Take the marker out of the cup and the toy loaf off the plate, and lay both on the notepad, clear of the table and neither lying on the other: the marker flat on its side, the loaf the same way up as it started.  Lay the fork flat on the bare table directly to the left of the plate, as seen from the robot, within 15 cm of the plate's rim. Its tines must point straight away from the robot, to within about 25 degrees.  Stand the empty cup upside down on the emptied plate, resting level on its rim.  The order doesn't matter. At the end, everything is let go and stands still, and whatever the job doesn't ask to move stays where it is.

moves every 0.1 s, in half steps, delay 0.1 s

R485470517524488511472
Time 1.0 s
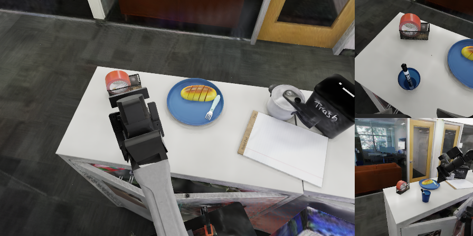C558 R470656331474568569594501534073

R469440532546476523472
R470452536566464532484
R477478539574458533505
R484524541570458531500
R480542549567456526500
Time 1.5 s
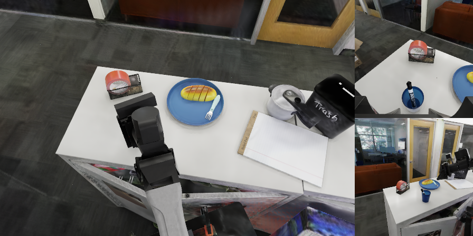C558 R469655335455537581588504547044

R477544551564460526500
R477536546564464523500
R473536539555472521500
R472546535545476518500
R469550529526480513500
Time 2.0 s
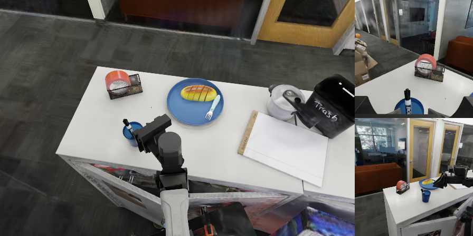C558 R467671344438508578579500562044

R470554524513484510500
R477528516508488507500
R479516506504492505500
R486512498500494503500
R488516494497494502500
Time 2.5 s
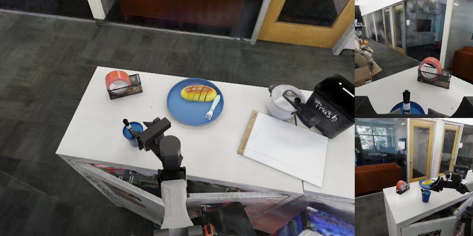C558 R464675349435500576576498565044

R491524495494496502500
R491526495493496501500
R492528493491496502500
R492530493490496500500
R493528495490496500500
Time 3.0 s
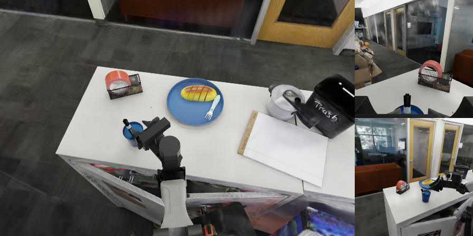C558 R463675349434499575575498566044

R495524494493498501500
R498518494494498499500
R499510496
hold
hold
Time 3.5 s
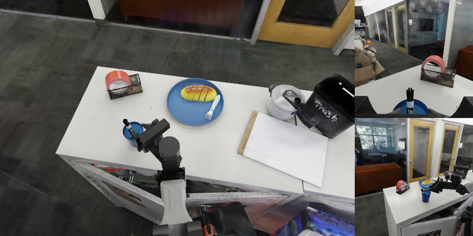C558 R463678348433501574574500567044

hold
R495504507497500500500
R487510513
R470518526493496501500
R457516539493492501500
R456500547497492500500
R460488547503494500500
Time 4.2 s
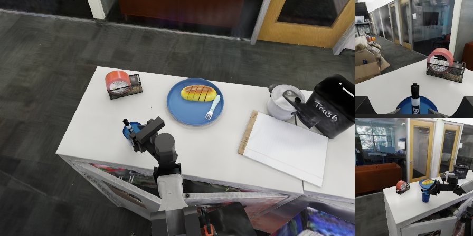C558 R456684351429507570570505571044

R470488539
R478494533501498502500
R488490527
R492488522
R494490515
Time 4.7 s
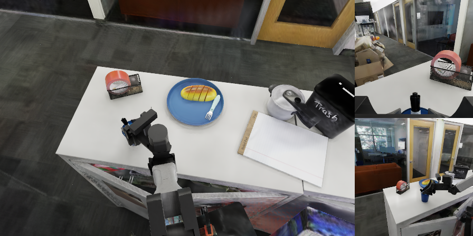C558 R452684356427507568568505573044

R497490512
R499490511
R500490513
R500490513
R500490510
R501490507
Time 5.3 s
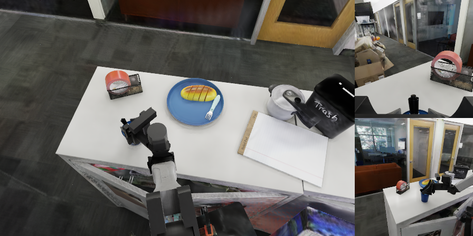C558 R451684357426506567568505573044

R501492504
R500494503
hold
hold
hold
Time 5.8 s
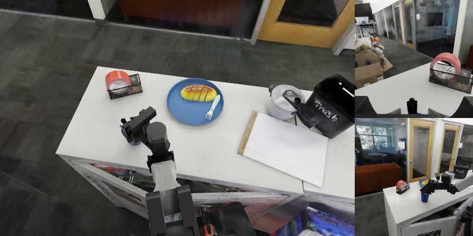C558 R451683357427506568568505573044

R502500499502500499493
R502498499502500499493
R502498499502500499487
R502500499502500499487
R502498499500500500487
R500498500500500500489
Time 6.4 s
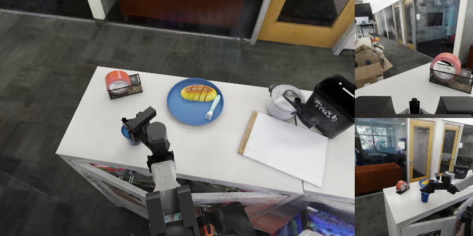C558 R451683357427506568568505573020

R500498500500500500488
R502498499500500500492
R499482498504500499492
R497466500508498501495
R491424507518498504490
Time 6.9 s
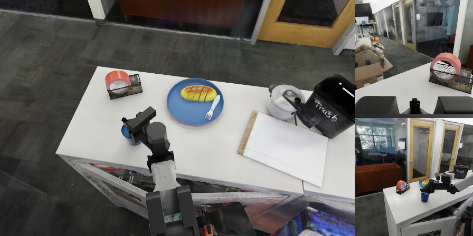C558 R451683357427506568568505573013

R483382514529496505490
R484332512543498509490
R492304506551498510490
R538320477547508508490
R579346455542518505490
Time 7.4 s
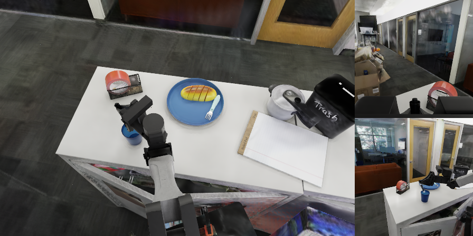C558 R449657360426488566567491574013

R631406443524534501490
R666466443506548501490
R681534455479560499490
R682574466459566499490
R685600479439570500490
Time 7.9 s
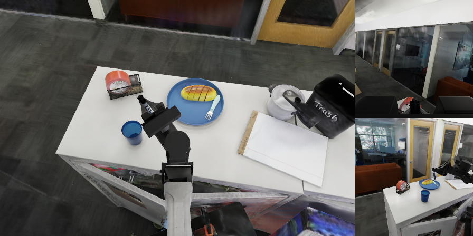C558 R480641349450479584587485548013

R687618482426574503490
R686630484414574507490
R682622479408572509490
R678614480403568510490
R675620479396562513490
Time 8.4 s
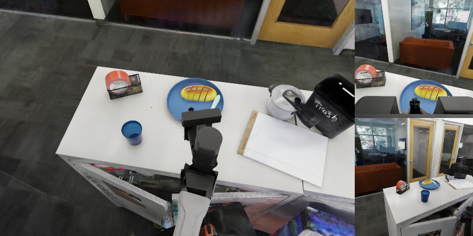C558 R517655347495521598600500505013

R666632481394554517490
R658636480394548520490
R648636485402540518490
R643626494412534518490
R636618505434528514490
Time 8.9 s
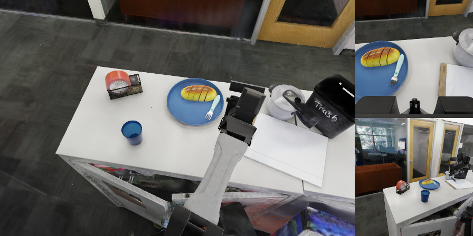C558 R552675352518572567596503471013

R635610516449524510490
R615602517467518506490
R600590520478514505490
R574578513487510506490
R560568511491508505490
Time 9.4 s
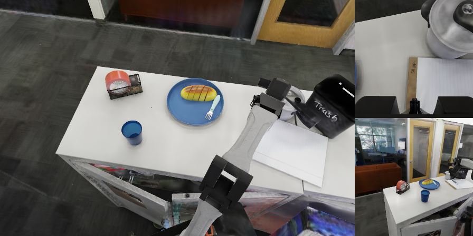C558 R575693358522585548591499459013

R541558506492504503490
R528554503492502503490
R517550499492502503490
R513546497494502505490
R510538497495502504490
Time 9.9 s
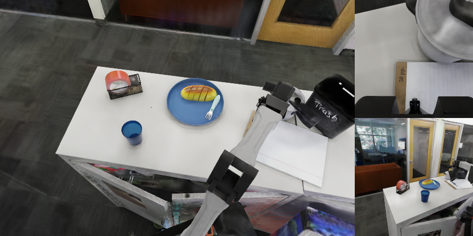C558 R579701360522587545590500457013

R510532497
R510528497
R510526497
R510526497
R510526497
R510526497
R507520499
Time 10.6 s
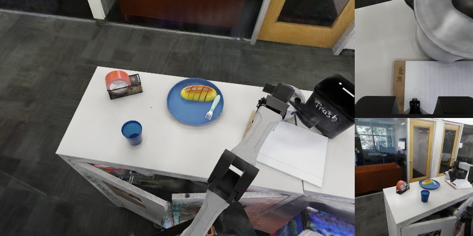C558 R580703359521587544590500457013

R503512500
R500508500
R500506500
R500504500
R500504500
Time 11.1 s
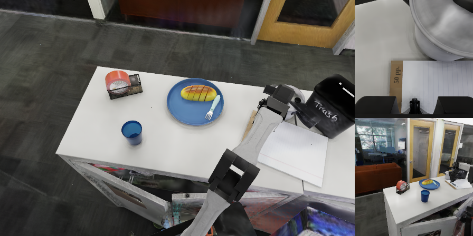C558 R581704359521587544590500457013

R500504500
R500504500
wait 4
R499504498
hold
R499502498498498501540
R499500498498498501540
R499484498502500499540
R496458501505500496535
R480428503511496494517
R474398503515496490508
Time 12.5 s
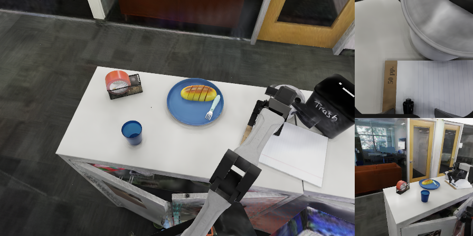C558 R583705358522587543590499456075

R438372518519494485500
R406346539522492480500
R370346567525502470500
R350362588526512465500
R342400591527532461500
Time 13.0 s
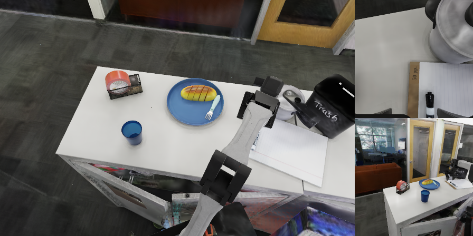C558 R565692366528583548591493460074

R350430588532548460500
R361448579545566457500
R370446577559578456500
R375442581582586456500
R374442586599588455500
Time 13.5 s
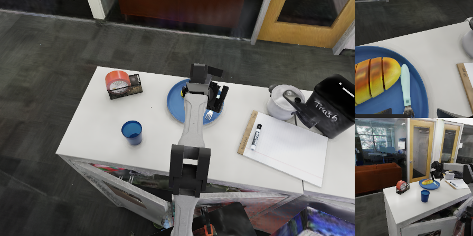C558 R529691384560563550575479437074

R388474578600580462500
R401502565592570468500
R440496553577554478500
R473470547569544484500
R503436533557532491500
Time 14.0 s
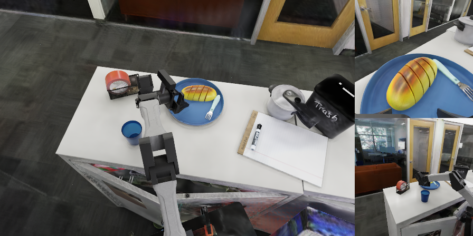C558 R506702397585526545548498412073

R512440521539520497500
R507446509527512499500
R503448508520508500500
R501452507518506501500
R501454507516504500500
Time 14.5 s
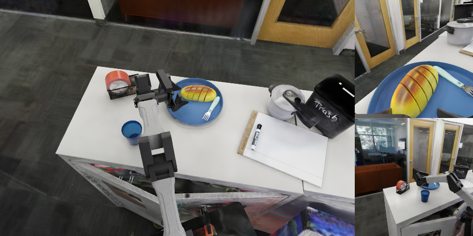C558 R507700399589519542541507409073

R501456507514504502500
R499460506511504501500
R500470503508502501500
R500490497
R501508492
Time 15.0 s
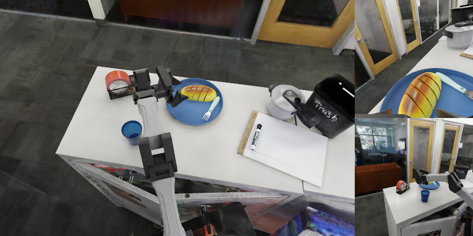C558 R507694401589517542539515409073

R499508493494500499500
R499506493
hold
R499496498
R497496500
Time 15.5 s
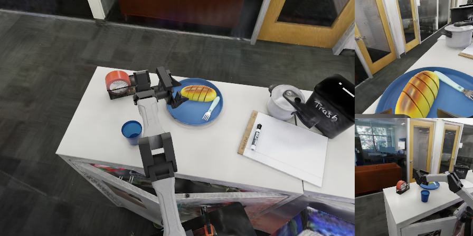C558 R507695400590517541539513409073

R498496501
R498496501
R498494501
R498494501
R498494501
R498494501
R506496508
R514496512506502501500
R530506519506504501500
R545516525507508499500
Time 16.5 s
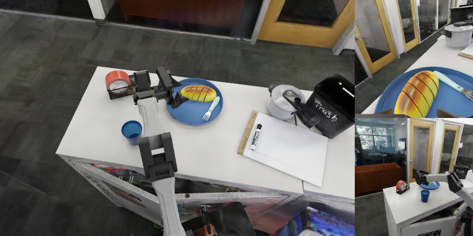C558 R508695400590517541539514409073

R544532527503508500500
R534554524497506500500
R518564516493502498500
R507564509490500497500
R503548508492500499500
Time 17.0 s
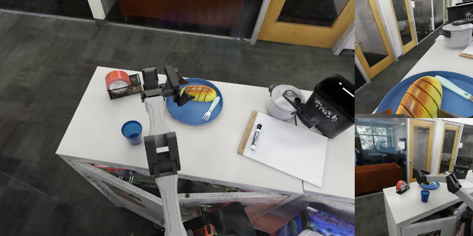C558 R514698404591516537535516408073

R501542507494500499500
R499534506
R500530503
R500526503
R500526503
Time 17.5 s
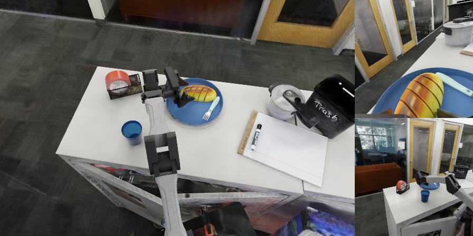C558 R514700404591516537535515407073

R500526503
R500526503
R501524502
R500518500
R500510500
R498510501
R498510501
R500508500
R500508500
R500508500
R500506500
R500506500
R500506500
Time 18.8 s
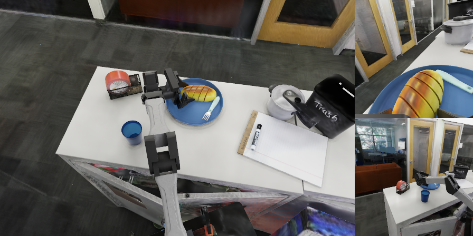C558 R514703404592516537534514407074

R500506500
R500506500
R500506500
R500506500
R500504500
R500504500
R500504500
R500504500
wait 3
R500502500497498500493
R500502500497500500493
R500502500500500500487
R500502497500500500487
R500502497498500501487
R500502497497500500487
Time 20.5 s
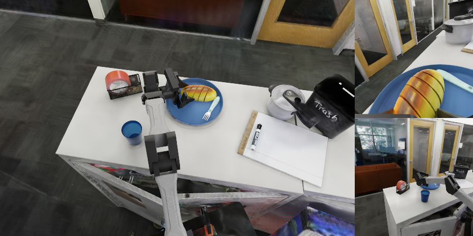C558 R514703405591516537535515407068

R500502497497500500493
R500502497497500500493
R500502497497500500493
hold
R500502497
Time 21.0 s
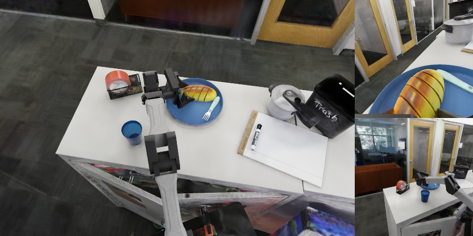C558 R514703405591516537535515407068

hold
hold
hold
R500480497503500500490
R500460497506500501490
R505422491511500501490
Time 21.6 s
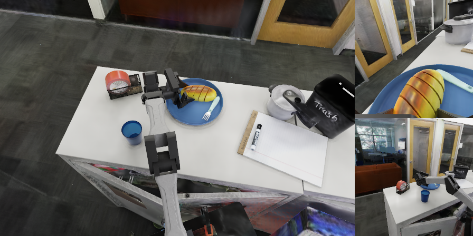C558 R514703404592517537535514407068

R511382481518502504490
R537354450520508502490
R566324425527516502490
R601322402534526501490
R622326396541532501490
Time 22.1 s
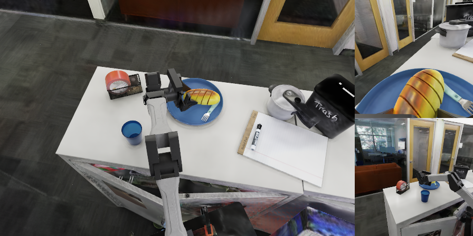C558 R521696394592521533533506406068

R634358392540534499490
R634392392536534494490
R633418398533534494490
R634426405534532491490
R638424414535532490490
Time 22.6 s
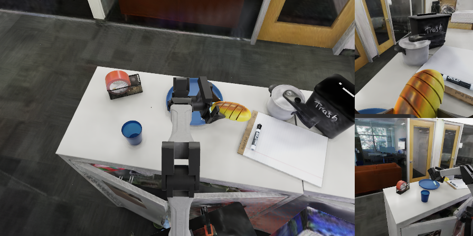C558 R549691369597522513512505401068

R641420417537530489490
R646428426537530486490
R646442431534530486490
R644448437533528484490
R642452444532528482490
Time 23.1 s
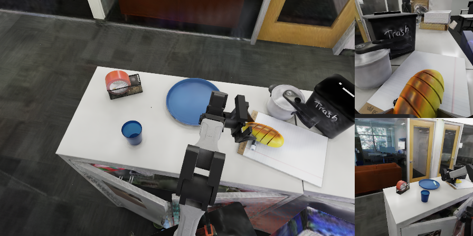C558 R578696349597522492491504400068

R625458458531524481490
R609472470526522482490
R583482486522516483490
R568480495520514484490
R549466510522510483490
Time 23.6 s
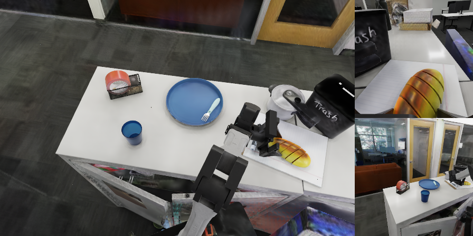C558 R598702338596521480478507403067

R534476511516506485490
R525484506511506489490
R518490506508504491490
R514490504507504492490
R512490503505504493490
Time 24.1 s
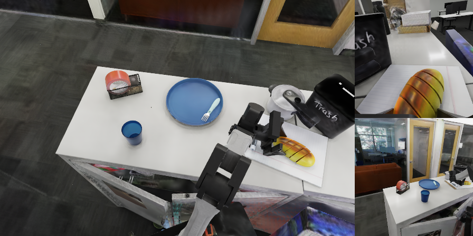C558 R601702339596518478476511404067

R511490501506504495490
R511490501506502495490
R510490500506502495490
R508490501506502495490
R508490501506502495490
R508490501506502495490
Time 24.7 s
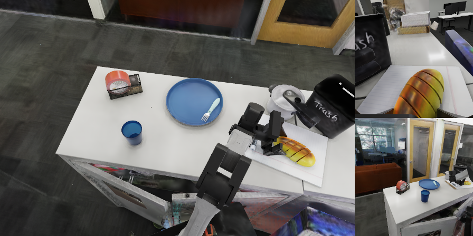C558 R602702339596518478476511404067

R508490501505502496490
R506490501
R503492500
R501492502
R501492502
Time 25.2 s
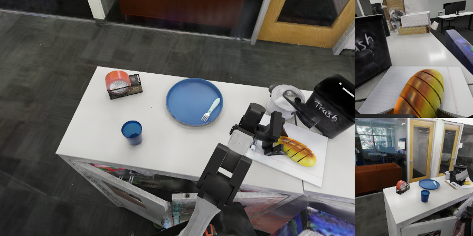C558 R603703339596518478475513404067

R500492503
R500492503
R500492503
R501492502
R500492503
R501492502
R501492502
R501492502502500499514
R500490500502500499507
R498492501502500499506
R498492501
R497476500505500496500
R497462500506500495500
R485440497508496497500
R473416495509492498500
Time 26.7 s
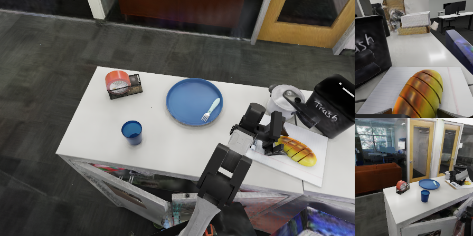C558 R603702339596518478476512404074

R433400509500472510500
R399398521490456523500
R358424549480434536500
R331456570470420546500
R317500578459412555500
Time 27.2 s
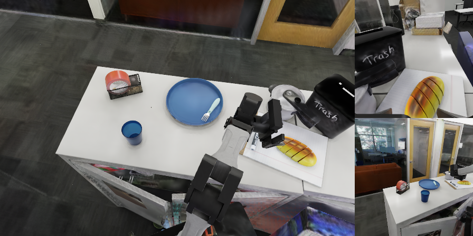C558 R587684346596528503500509400074

R317524578455410559500
R318526572455408559500
R318518567456408560500
R322518569461408557500
R326528573461410554500
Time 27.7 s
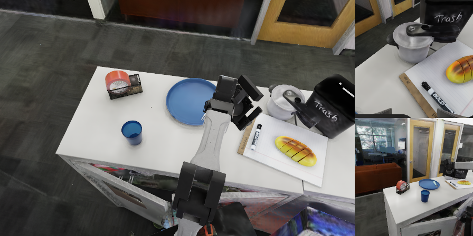C558 R556681365568560542553498415074

R347546564463422544500
R369552557468434538500
R409552536475454527500
R442544523482470519500
R465532507486482511500
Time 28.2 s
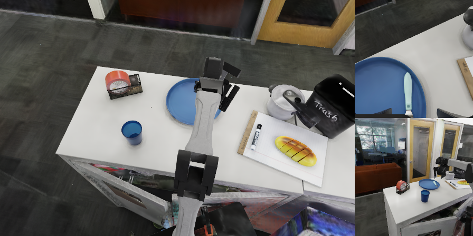C558 R535687380535577553581503441074

R477520503491490507500
R486512498495494504500
R489506496
R490506497
R492506496
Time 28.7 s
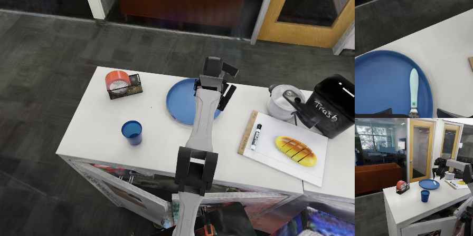C558 R534689381532579552583503444074

R492506496
R492506496
R492506496
R493504498
R494498499
R497494500
R500494500
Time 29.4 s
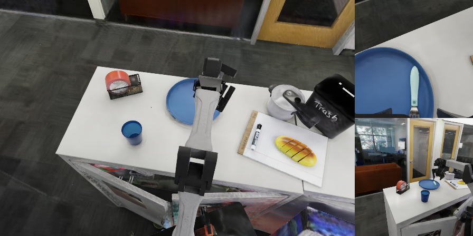C558 R533690380531580551583503444074

R502494499
R502494499
R500494500
R501492502
R501488502
R501488502
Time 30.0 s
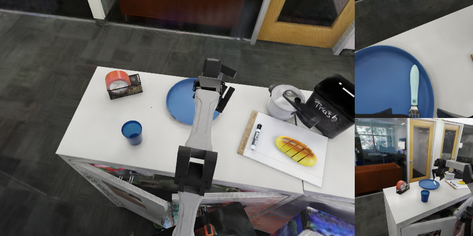C558 R533691380531581550583503444074

R502500506500500500493
R505512509498500501493
R509534518496500501487
R514560524491502502487
R517580525487502503487
R517594522484502502488
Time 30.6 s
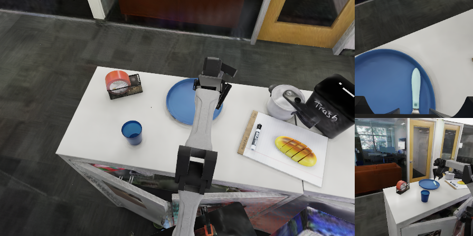C558 R533693383531580551583503445050

R514586514485502504487
R513566513490502503500
R514544512494502502500
R513532510
R513528507
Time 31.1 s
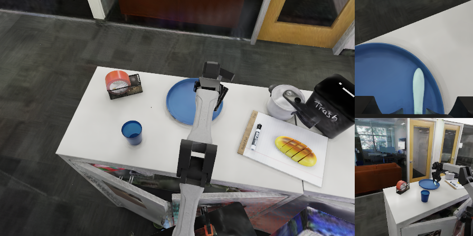C558 R534701385529583547583502445037

R514532504
R514532504
R514532504496502501500
R514532504496502501500
R511530501496502501500
R507520502
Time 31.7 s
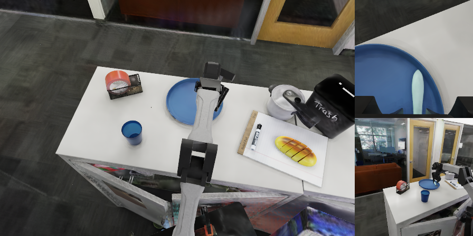C558 R535705385530584545583501444037

R502504503
R498496504
hold
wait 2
R497498500500500500493
R497498500500500500493
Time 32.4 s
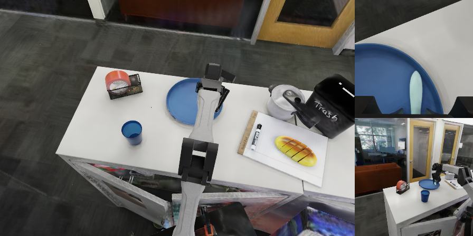C558 R535705385530584545583501444032

R497498500500500500487
R497498500500500500487
R499498498500500500487
R500496500500500500490
R499478498503500500494
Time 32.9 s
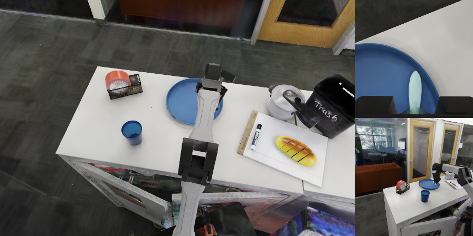C558 R535705385530584545583501444015

R499458498506502498491
R494426477507512499495
R490398452507522502495
R476368417510548503495
R460340394515568503490
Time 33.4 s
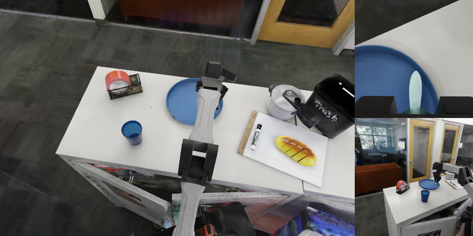C558 R535699382532584543578502437014

R432368368515588506490
R408418351510600510490
R402494353501606514490
R409546371495608517490
R426580403496600514490
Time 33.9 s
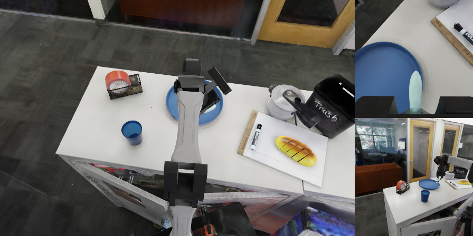C558 R516683360546584528536511407014

R442588426499590511490
R464576447501570504490
R479564463499552498490
R491554476496534495490
R498552484491520495490
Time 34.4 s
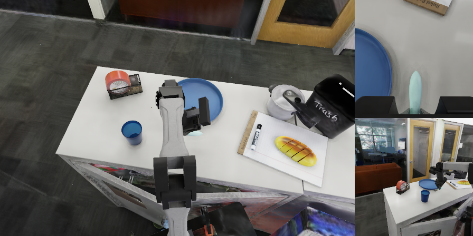C558 R505698351549587506497508400014

R500550484488512494490
R503542485488506494490
R503530485489504493490
R503520485492502493490
R504512486493502495490
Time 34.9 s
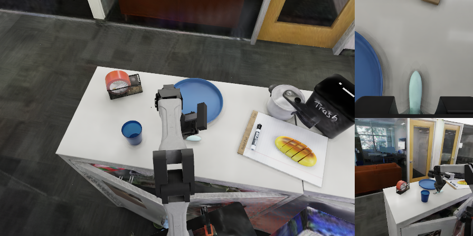C558 R505705350550587500493504400014

R504510486493502495490
R504510486493502495490
R504508486493502495490
R504508486495500497490
R503506488
R503504490
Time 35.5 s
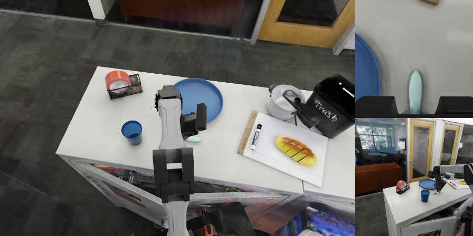C558 R505706349551586498493502400014

R499500496
hold
hold
R499498498500500500540
R499496498500500500540
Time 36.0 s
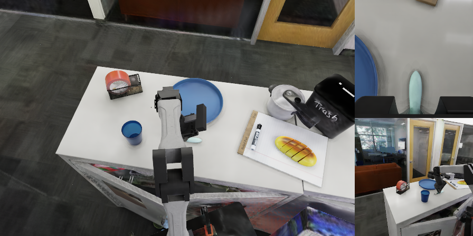C558 R506706349552586497493501400020

R497482500506500501540
R498470501508500501532
R493434511524492501514
R488398520540482499507
R472368509556454487500
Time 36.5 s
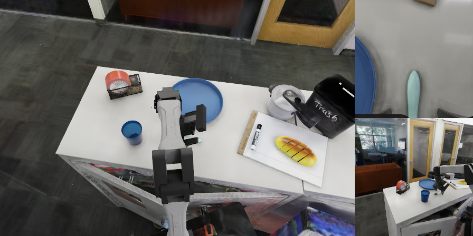C558 R505703348551586501495504400075

R460354501567430472500
R439384477566408458500
R425412475566396451500
R418438480565390446500
R415446488566388445500
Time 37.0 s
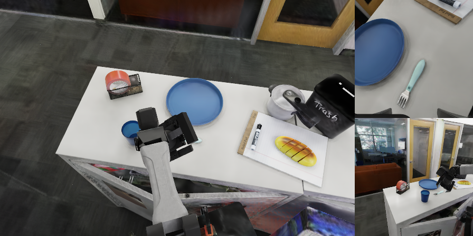C558 R492689334547567557553530421074

R409442501572384446500
R400434505577382449500
R386434516581378451500
R372436519584374454500
R388452529575388456500
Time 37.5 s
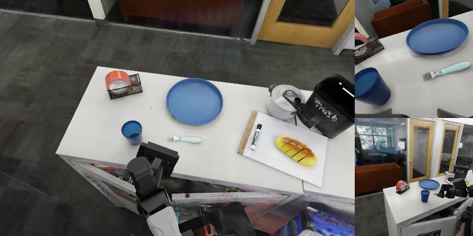C558 R476693329501534594597523491074

R409464533567404460500
R434472542552432469500
R452482543537456476500
R463470534527472486500
R477462529523484494500
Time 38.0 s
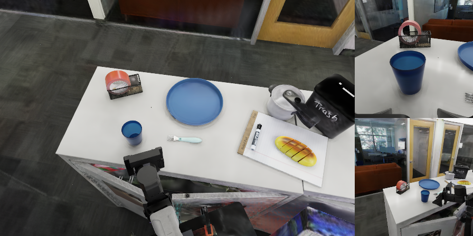C558 R465700334466522591594503535074

R487454523520490500500
R492454522518494501500
R495458519514498502500
R496462518514498502500
R496462518514498502500
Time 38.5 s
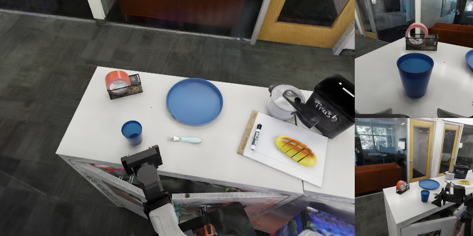C558 R463699335462519591592501538074

R496464518512498503500
R498468517511500501500
R499476511508500501500
R501490504
hold
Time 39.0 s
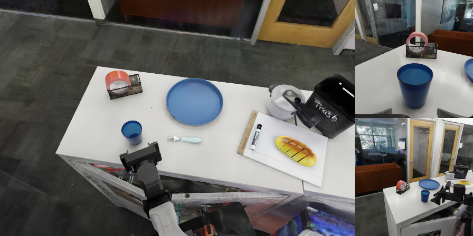C558 R463694337462513591592500539074

R502504499
R500504497
R500504497
R500504497
R500504497
R500504497
R500504497
R500504497
R500504497
R497510505494500499500
R494516512493500498500
R486522534489500496500
R478526553488500497500
R474520561490500497500
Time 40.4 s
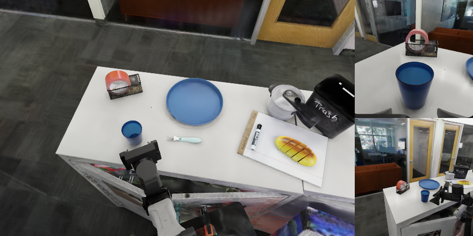C558 R461697341462518591592499539074

R476516557493500498500
R482512548496500498500
R482508542496500498500
R486506534
R488506530
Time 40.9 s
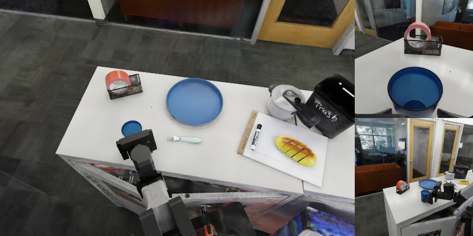C558 R457700351462522590592499539074

R490506520
R494506515
R496502511
R496500508
R498502507
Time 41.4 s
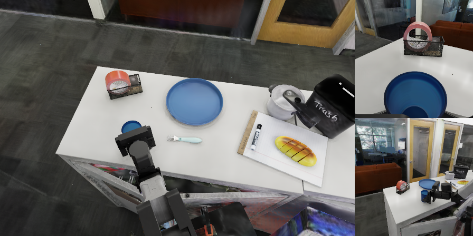C558 R456701353462523590592499539074

R498502507
R497502505
R498500504
hold
hold
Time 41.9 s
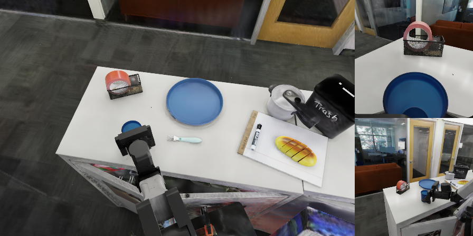C558 R456701353462523590592499539074

hold
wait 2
R500502500498500501493
R500500500498500501493
R500500500500500500487
R500500500500500500487
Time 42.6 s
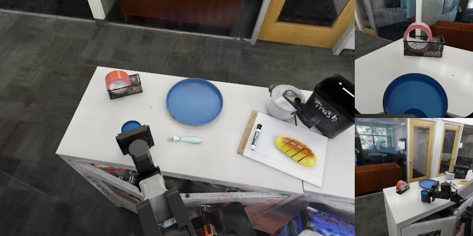C558 R456700353462523590592499539066

R502500499500500500487
R502498499500500500487
R502488496502500499493
R503476495504500499493
R504478482497488480493
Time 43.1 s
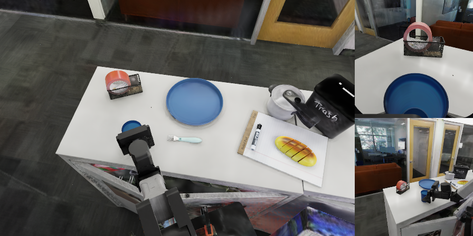C558 R456700353462523590592499539064

R502480470490476462490
R502484470482458438490
R505492471474446421490
R511502471469436405490
R519514462464430396490
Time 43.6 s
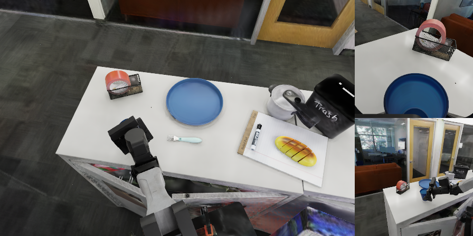C558 R455693353455543578577475558064

R524526456459426387490
R526542452453422379490
R524548450452422375490
R525542455455420372490
R517538464462424380490
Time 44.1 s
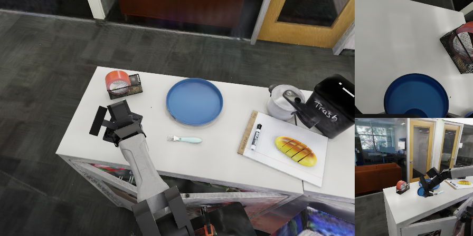C558 R454692354469582548518456588064

R512532473469428389490
R507536479476446417490
R506536485480462442490
R513532490487478464490
R513524497493488478490
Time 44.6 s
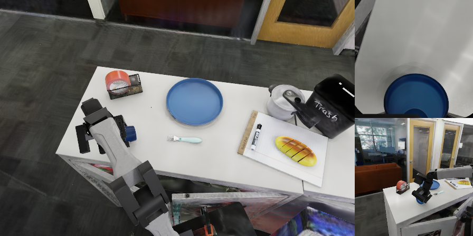C558 R451699351498596527470473592064

R510514500497494487490
R507508502498496491490
R504506502499498493490
R502504503
R501500504
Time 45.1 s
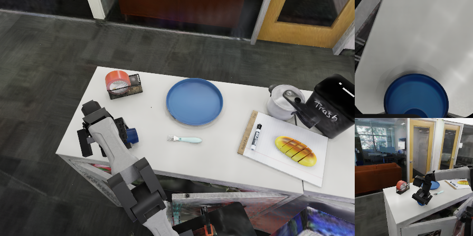C558 R452701351502597525467477592064

R499500506
R499500506
R499500506
R501500504
hold
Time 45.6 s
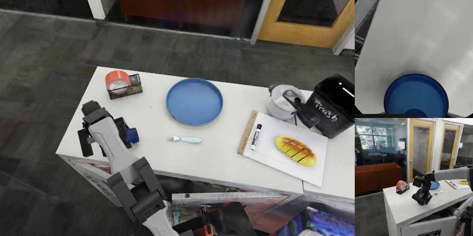C558 R453701351504597525467477592064

hold
hold
hold
R498498501501500502514
R498498501501500502510
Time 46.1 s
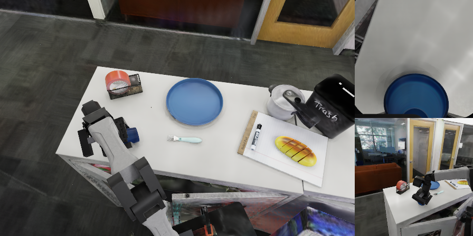C558 R453701351504597525466477591065

R498498501501500502509
hold
R499484498504498505500
R498470497507498505500
R499440486510498510500
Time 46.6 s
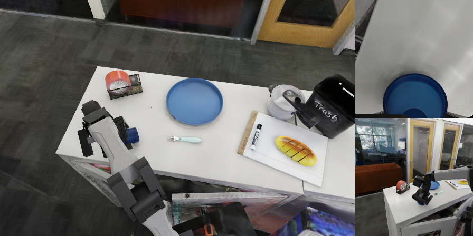C558 R452701352504596526466477591074

R501410472516496513500
R521382455513496523500
R540370441508496529500
R586402450494504535500
R628440465483514536500
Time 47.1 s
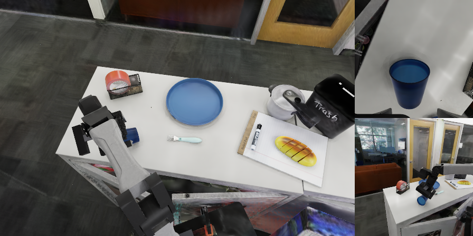C558 R455680348489593536469462587074

R662494479470522534500
R666528481463522534500
R653540481466520537500
R643538484471518541500
R619542493478518537500
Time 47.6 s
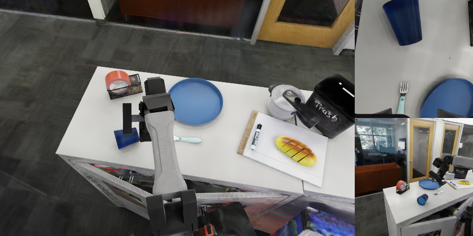C558 R495679350478593528500471596074

R601544502485516532500
R558542500487510526500
R526540495489504521500
R499528493492498516500
R488518491494496512500
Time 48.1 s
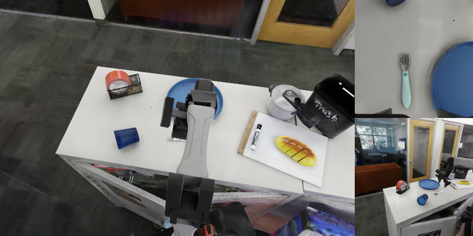C558 R512688351470592524514479597074

R484514490495498509500
R489514489493498508500
R490514487492500506500
R490514487492500506500
R490512487494500505500
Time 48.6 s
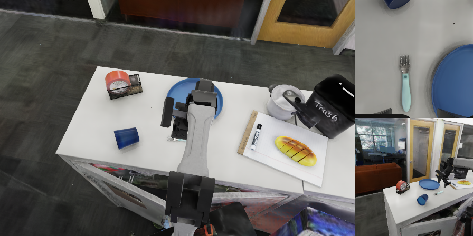C558 R512688351468592524513479597074

R490512487495500507500
R491510489494500505500
R494508489495500504500
R497504492
R498504497
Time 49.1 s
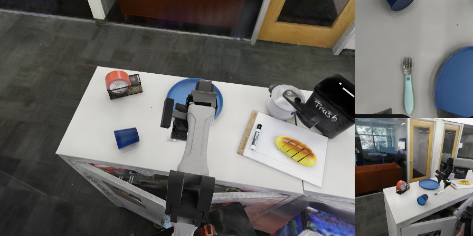C558 R511689350466592522513482597074

hold
hold
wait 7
R498506501498500501493
R497514502495498504493
R491536505488498504487
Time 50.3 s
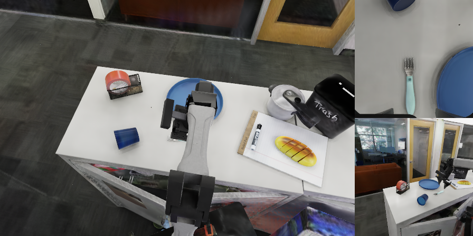C558 R510690350466592521513482598065

R488558507482496506487
R485566507479496506487
R484560505481496505488
R482544506487494503487
R482532506490494503500
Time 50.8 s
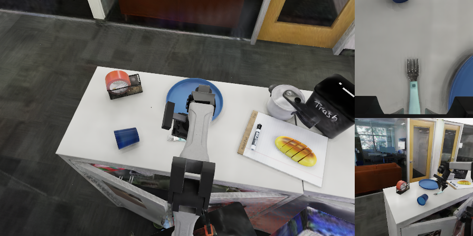C558 R509702350463592509512495599036

R485526507492496503500
R489522506494496502500
R491514507
R491508507
R493506508
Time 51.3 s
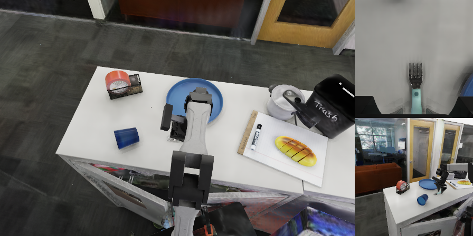C558 R507706350462592505511499599038

R493506508
R496506508
R496506508
R496506508
R496504508
R496500508
R498498507
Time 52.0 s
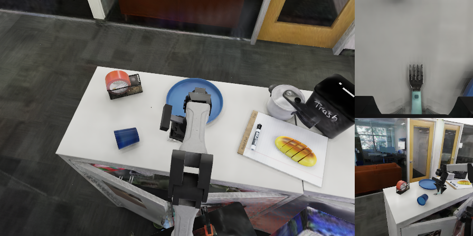C558 R507707350461592504511500599038

R498498507
R499498506
R500498503
hold
hold
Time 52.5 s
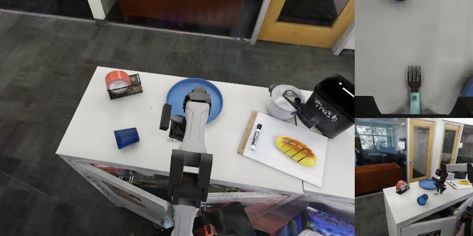C558 R506707350461592504510499599038

hold
R502496499500500500493
R500496500500500500493
R500496500500500500487
R502498499500500500487
R502498499498500501487
R500498497500500500490
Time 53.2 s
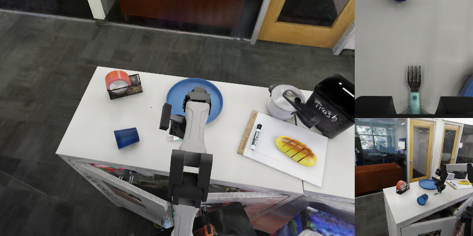C558 R506706351461592505510499599017

R500482497502502499493
R501468494506504498491
R493448498504522499494
R485430504503542498494
R459416532504568499490
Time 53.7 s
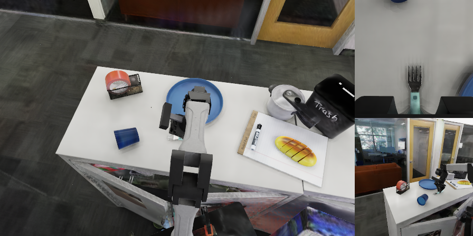C558 R506704351461592507516500599015

R441412557506588501490
R425432569505602503490
R420462573501612504490
R422502572493618508490
R421528575489620509490
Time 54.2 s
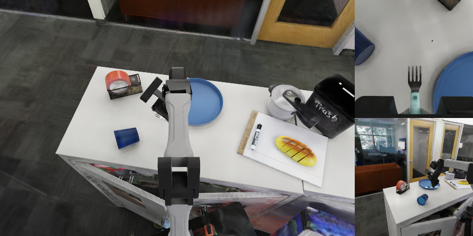C558 R489691364470591529563496578015

R427536575493610508490
R431532574502598506490
R451530557504576505490
R468532543504558505490
R488536527500540503490
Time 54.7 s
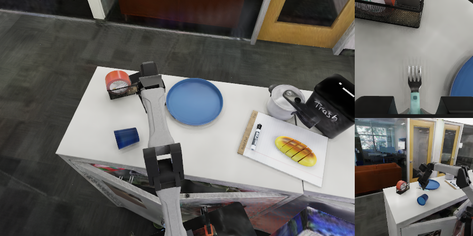C558 R473699375483591538592500540015

R499540518497526500490
R507536512498518497490
R509530511498512497490
R509522508498510497490
R511520507498508497490
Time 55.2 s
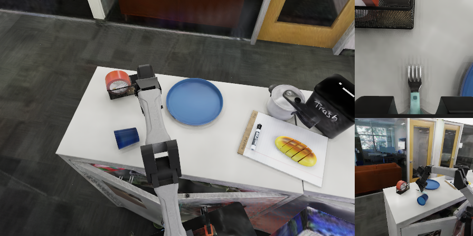C558 R472705377486592537595502532015

R509514505499508496490
R509508505500508497490
R509504505500506497490
R509504505500506497490
R509504505500506497490
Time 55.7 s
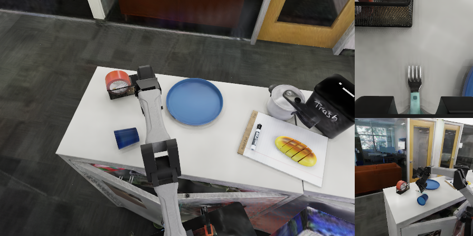C558 R473706377487592537595501531015

R507504502
R506504501
R503502500
hold
hold
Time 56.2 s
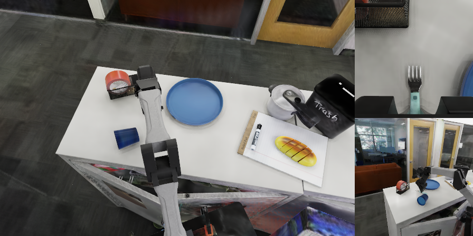C558 R473706377489592537596500529015

hold
hold
R500500500500500500540
R500498500501500502540
R500482500504500502540
R499468498507500502530
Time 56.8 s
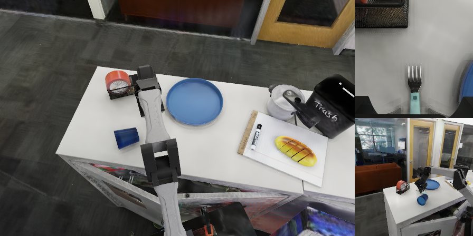C558 R473706378489592537596500529061

R499440476503512508513
R497414454500524513506
R484390431488556527500
R471370418478584537500
R457358422478606553500
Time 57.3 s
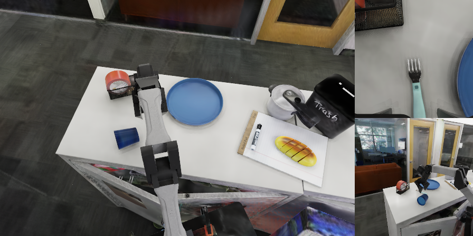C558 R472698372489593535599508508074

R447360427480620564500
R443396418469624570500
R441412419464628574500
R444440419464622571500
R446460425469614568500
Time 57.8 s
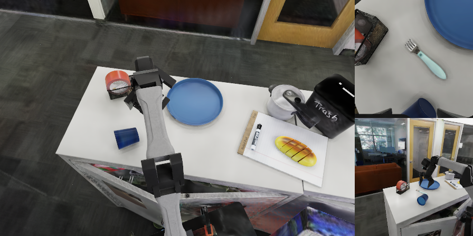C558 R462681359482593531569534437074

R456496438473586549500
R463520456478560533500
R468518482489534521500
R475510491496518514500
R483486498503508510500
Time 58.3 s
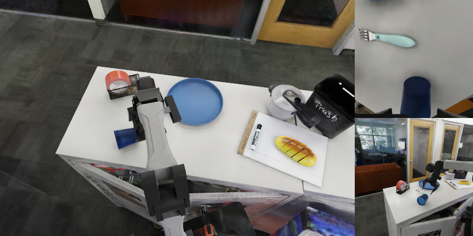C558 R458688348478595521533527410074

R487478500506504508500
R491478495505500506500
R491478492505500506500
R491480492505498506500
R491480492505498506500
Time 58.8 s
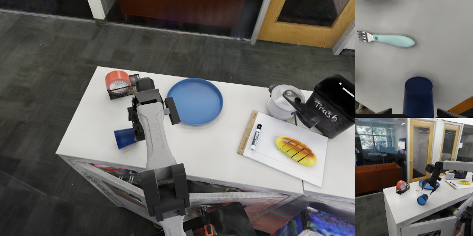C558 R457687349477595522530529409074

R493480491504498505500
R495482491
R497488492
R499496496
R500504497
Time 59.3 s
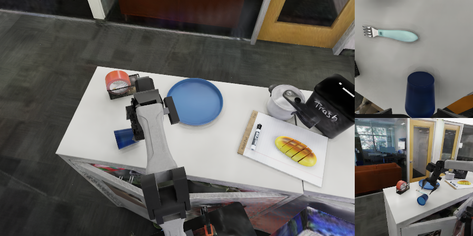C558 R456684349474594524531532410074

R502506496
R503506498
R502504499
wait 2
R497510500
R496520501494500499500
R488542501489498499500
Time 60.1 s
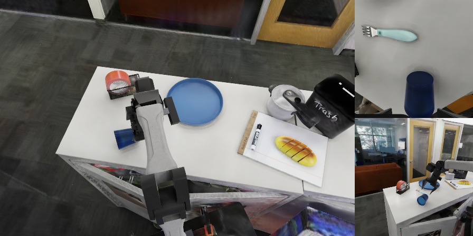C558 R456685348475594523531531410074

R482560504485498497500
R479578506481496495500
R481586508478496495500
R486574508482498496500
R490558510486498496500
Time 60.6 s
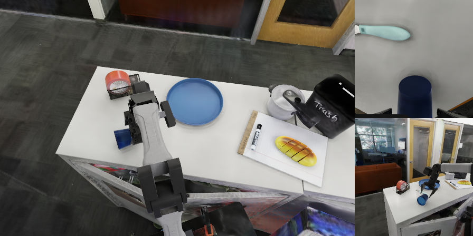C558 R453696348476596513533521408074

R490542510490498497500
R490536510493498498500
R491528512
R493522511
R494518512
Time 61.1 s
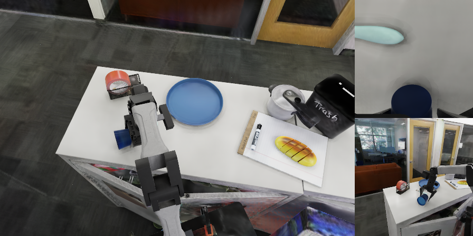C558 R452700347477597509534517408074

R494516512
R497516512
R497516512
R497516512
R497516512
R497514512
R497506510
R498498507
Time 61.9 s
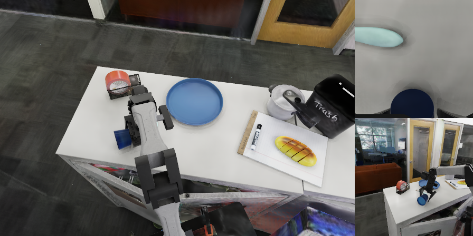C558 R451703348478597507534515407074

R499496506
R500496503
hold
hold
hold
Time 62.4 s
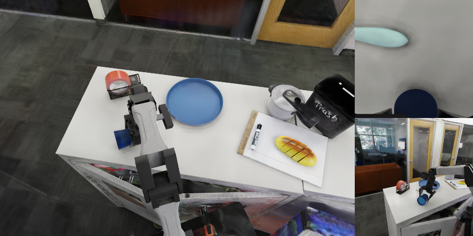C558 R451702349477597509534516408074

hold
R499500498499500498493
R502498499500500500493
R502500499500500500487
R503502498497500500487
R503500498497500500487
R503500498497500500487
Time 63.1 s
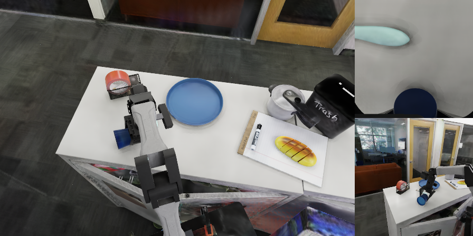C558 R451702349477597509534517408062

R503484498504500499487
R503468500511500501493
R517430525539492497493
R530390548566484494493
R564358575600476478490
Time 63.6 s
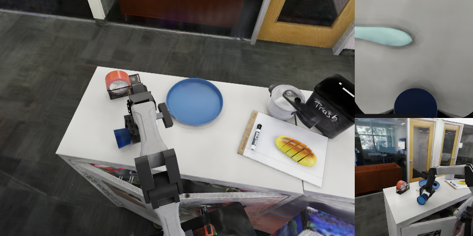C558 R452698351478596517537524410062

R592344591623470462490
R629364605627476441490
R649384615626484424490
R661418623611496408490
R666436624599504396490
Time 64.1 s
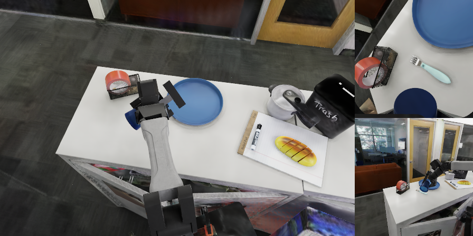C558 R472679366496568573564558449061

R671444617585518392490
R677442608577528391490
R668456597562536398490
R659484589545542406490
R636514569529542424490
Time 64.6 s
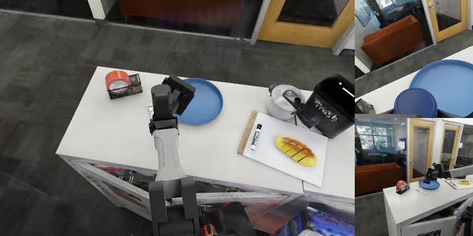C558 R501678387535525590587527459061

R615528549517540438490
R589526532513532454490
R570518524510526467490
R546506517508518478490
R533500512507512487490
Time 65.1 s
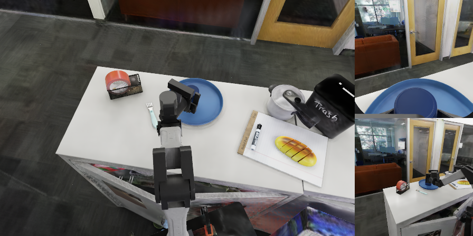C558 R516693395554512583584502446061

R523492507508508491490
R519492505506506495490
R517494505505506496490
R515496503505506496490
R516496500503504498490
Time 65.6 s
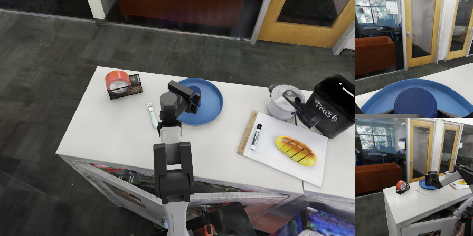C558 R517693396556510582583500444061

R514494499
R513494500
R513496500
R513496500
R513494500
R510494500
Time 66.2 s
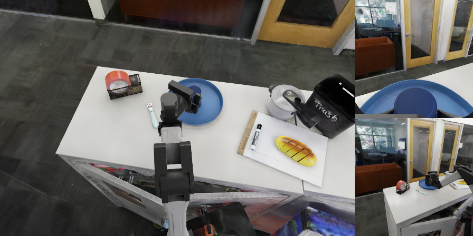C558 R518693396557509582582500443061

R503496500
hold
hold
hold
hold
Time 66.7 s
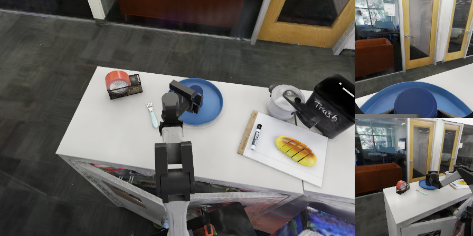C558 R519693396557508582582500443061

hold
R497500500500500500514
R498498501500500500513
R500498500500500500511
R500498500
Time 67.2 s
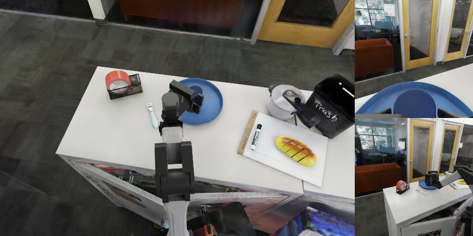C558 R519693396557508582582500442075

R496484495503500500500
R494470489504498499500
R480450468506496501500
R467434445507492499500
R449416423508488501500
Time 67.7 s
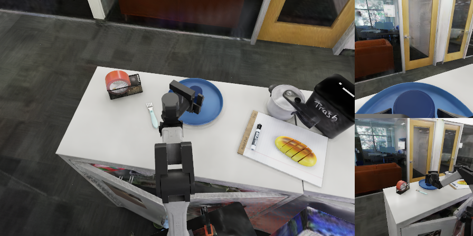C558 R518691393557508582582500443074

R440402417513486500500
R451412432514488502500
R464432444511490501500
R482472464503494500500
R490502475
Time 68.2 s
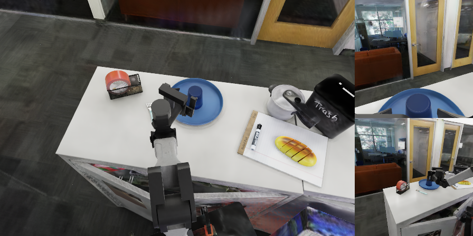C558 R509675383551500586586506449074

R494512482494498499500
R493508485
R494504487
R494504487
R494504487
R494504487
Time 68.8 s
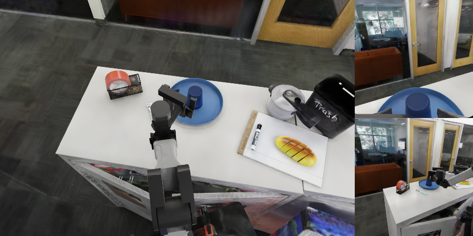C558 R509677382551501586586505449074

R496502488
R497496490
R499492493
R499494496
hold
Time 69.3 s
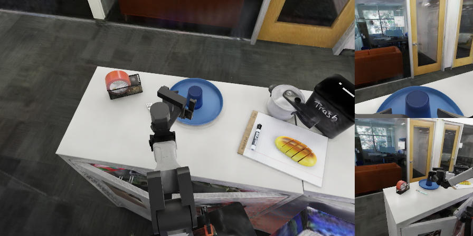C558 R509676380550501586586505450074

R500508500
R500508500
R500506500
R501504502
hold
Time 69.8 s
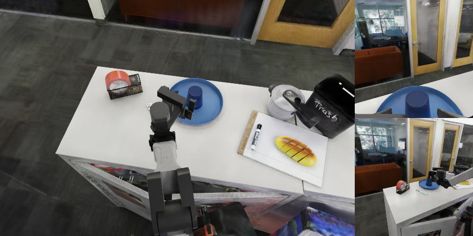C558 R508676380550502586586504450074

hold
hold
hold
hold
hold
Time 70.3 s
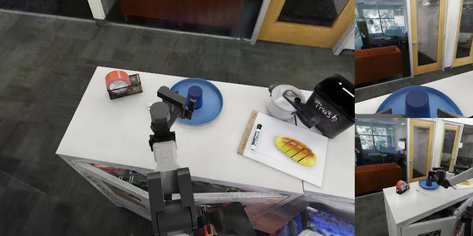C558 R508676380550502586586504450074

hold
hold
hold
hold
hold
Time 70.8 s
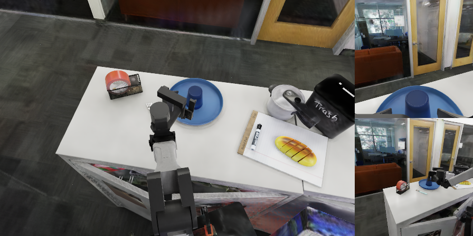C558 R508676380550502586586504450074

hold
hold
hold
hold
hold
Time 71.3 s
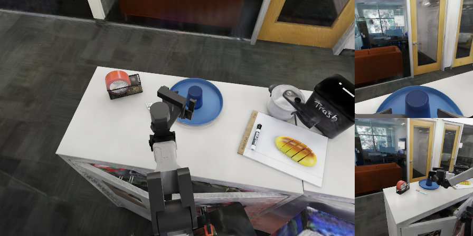C558 R508676380550502586586504450074

done
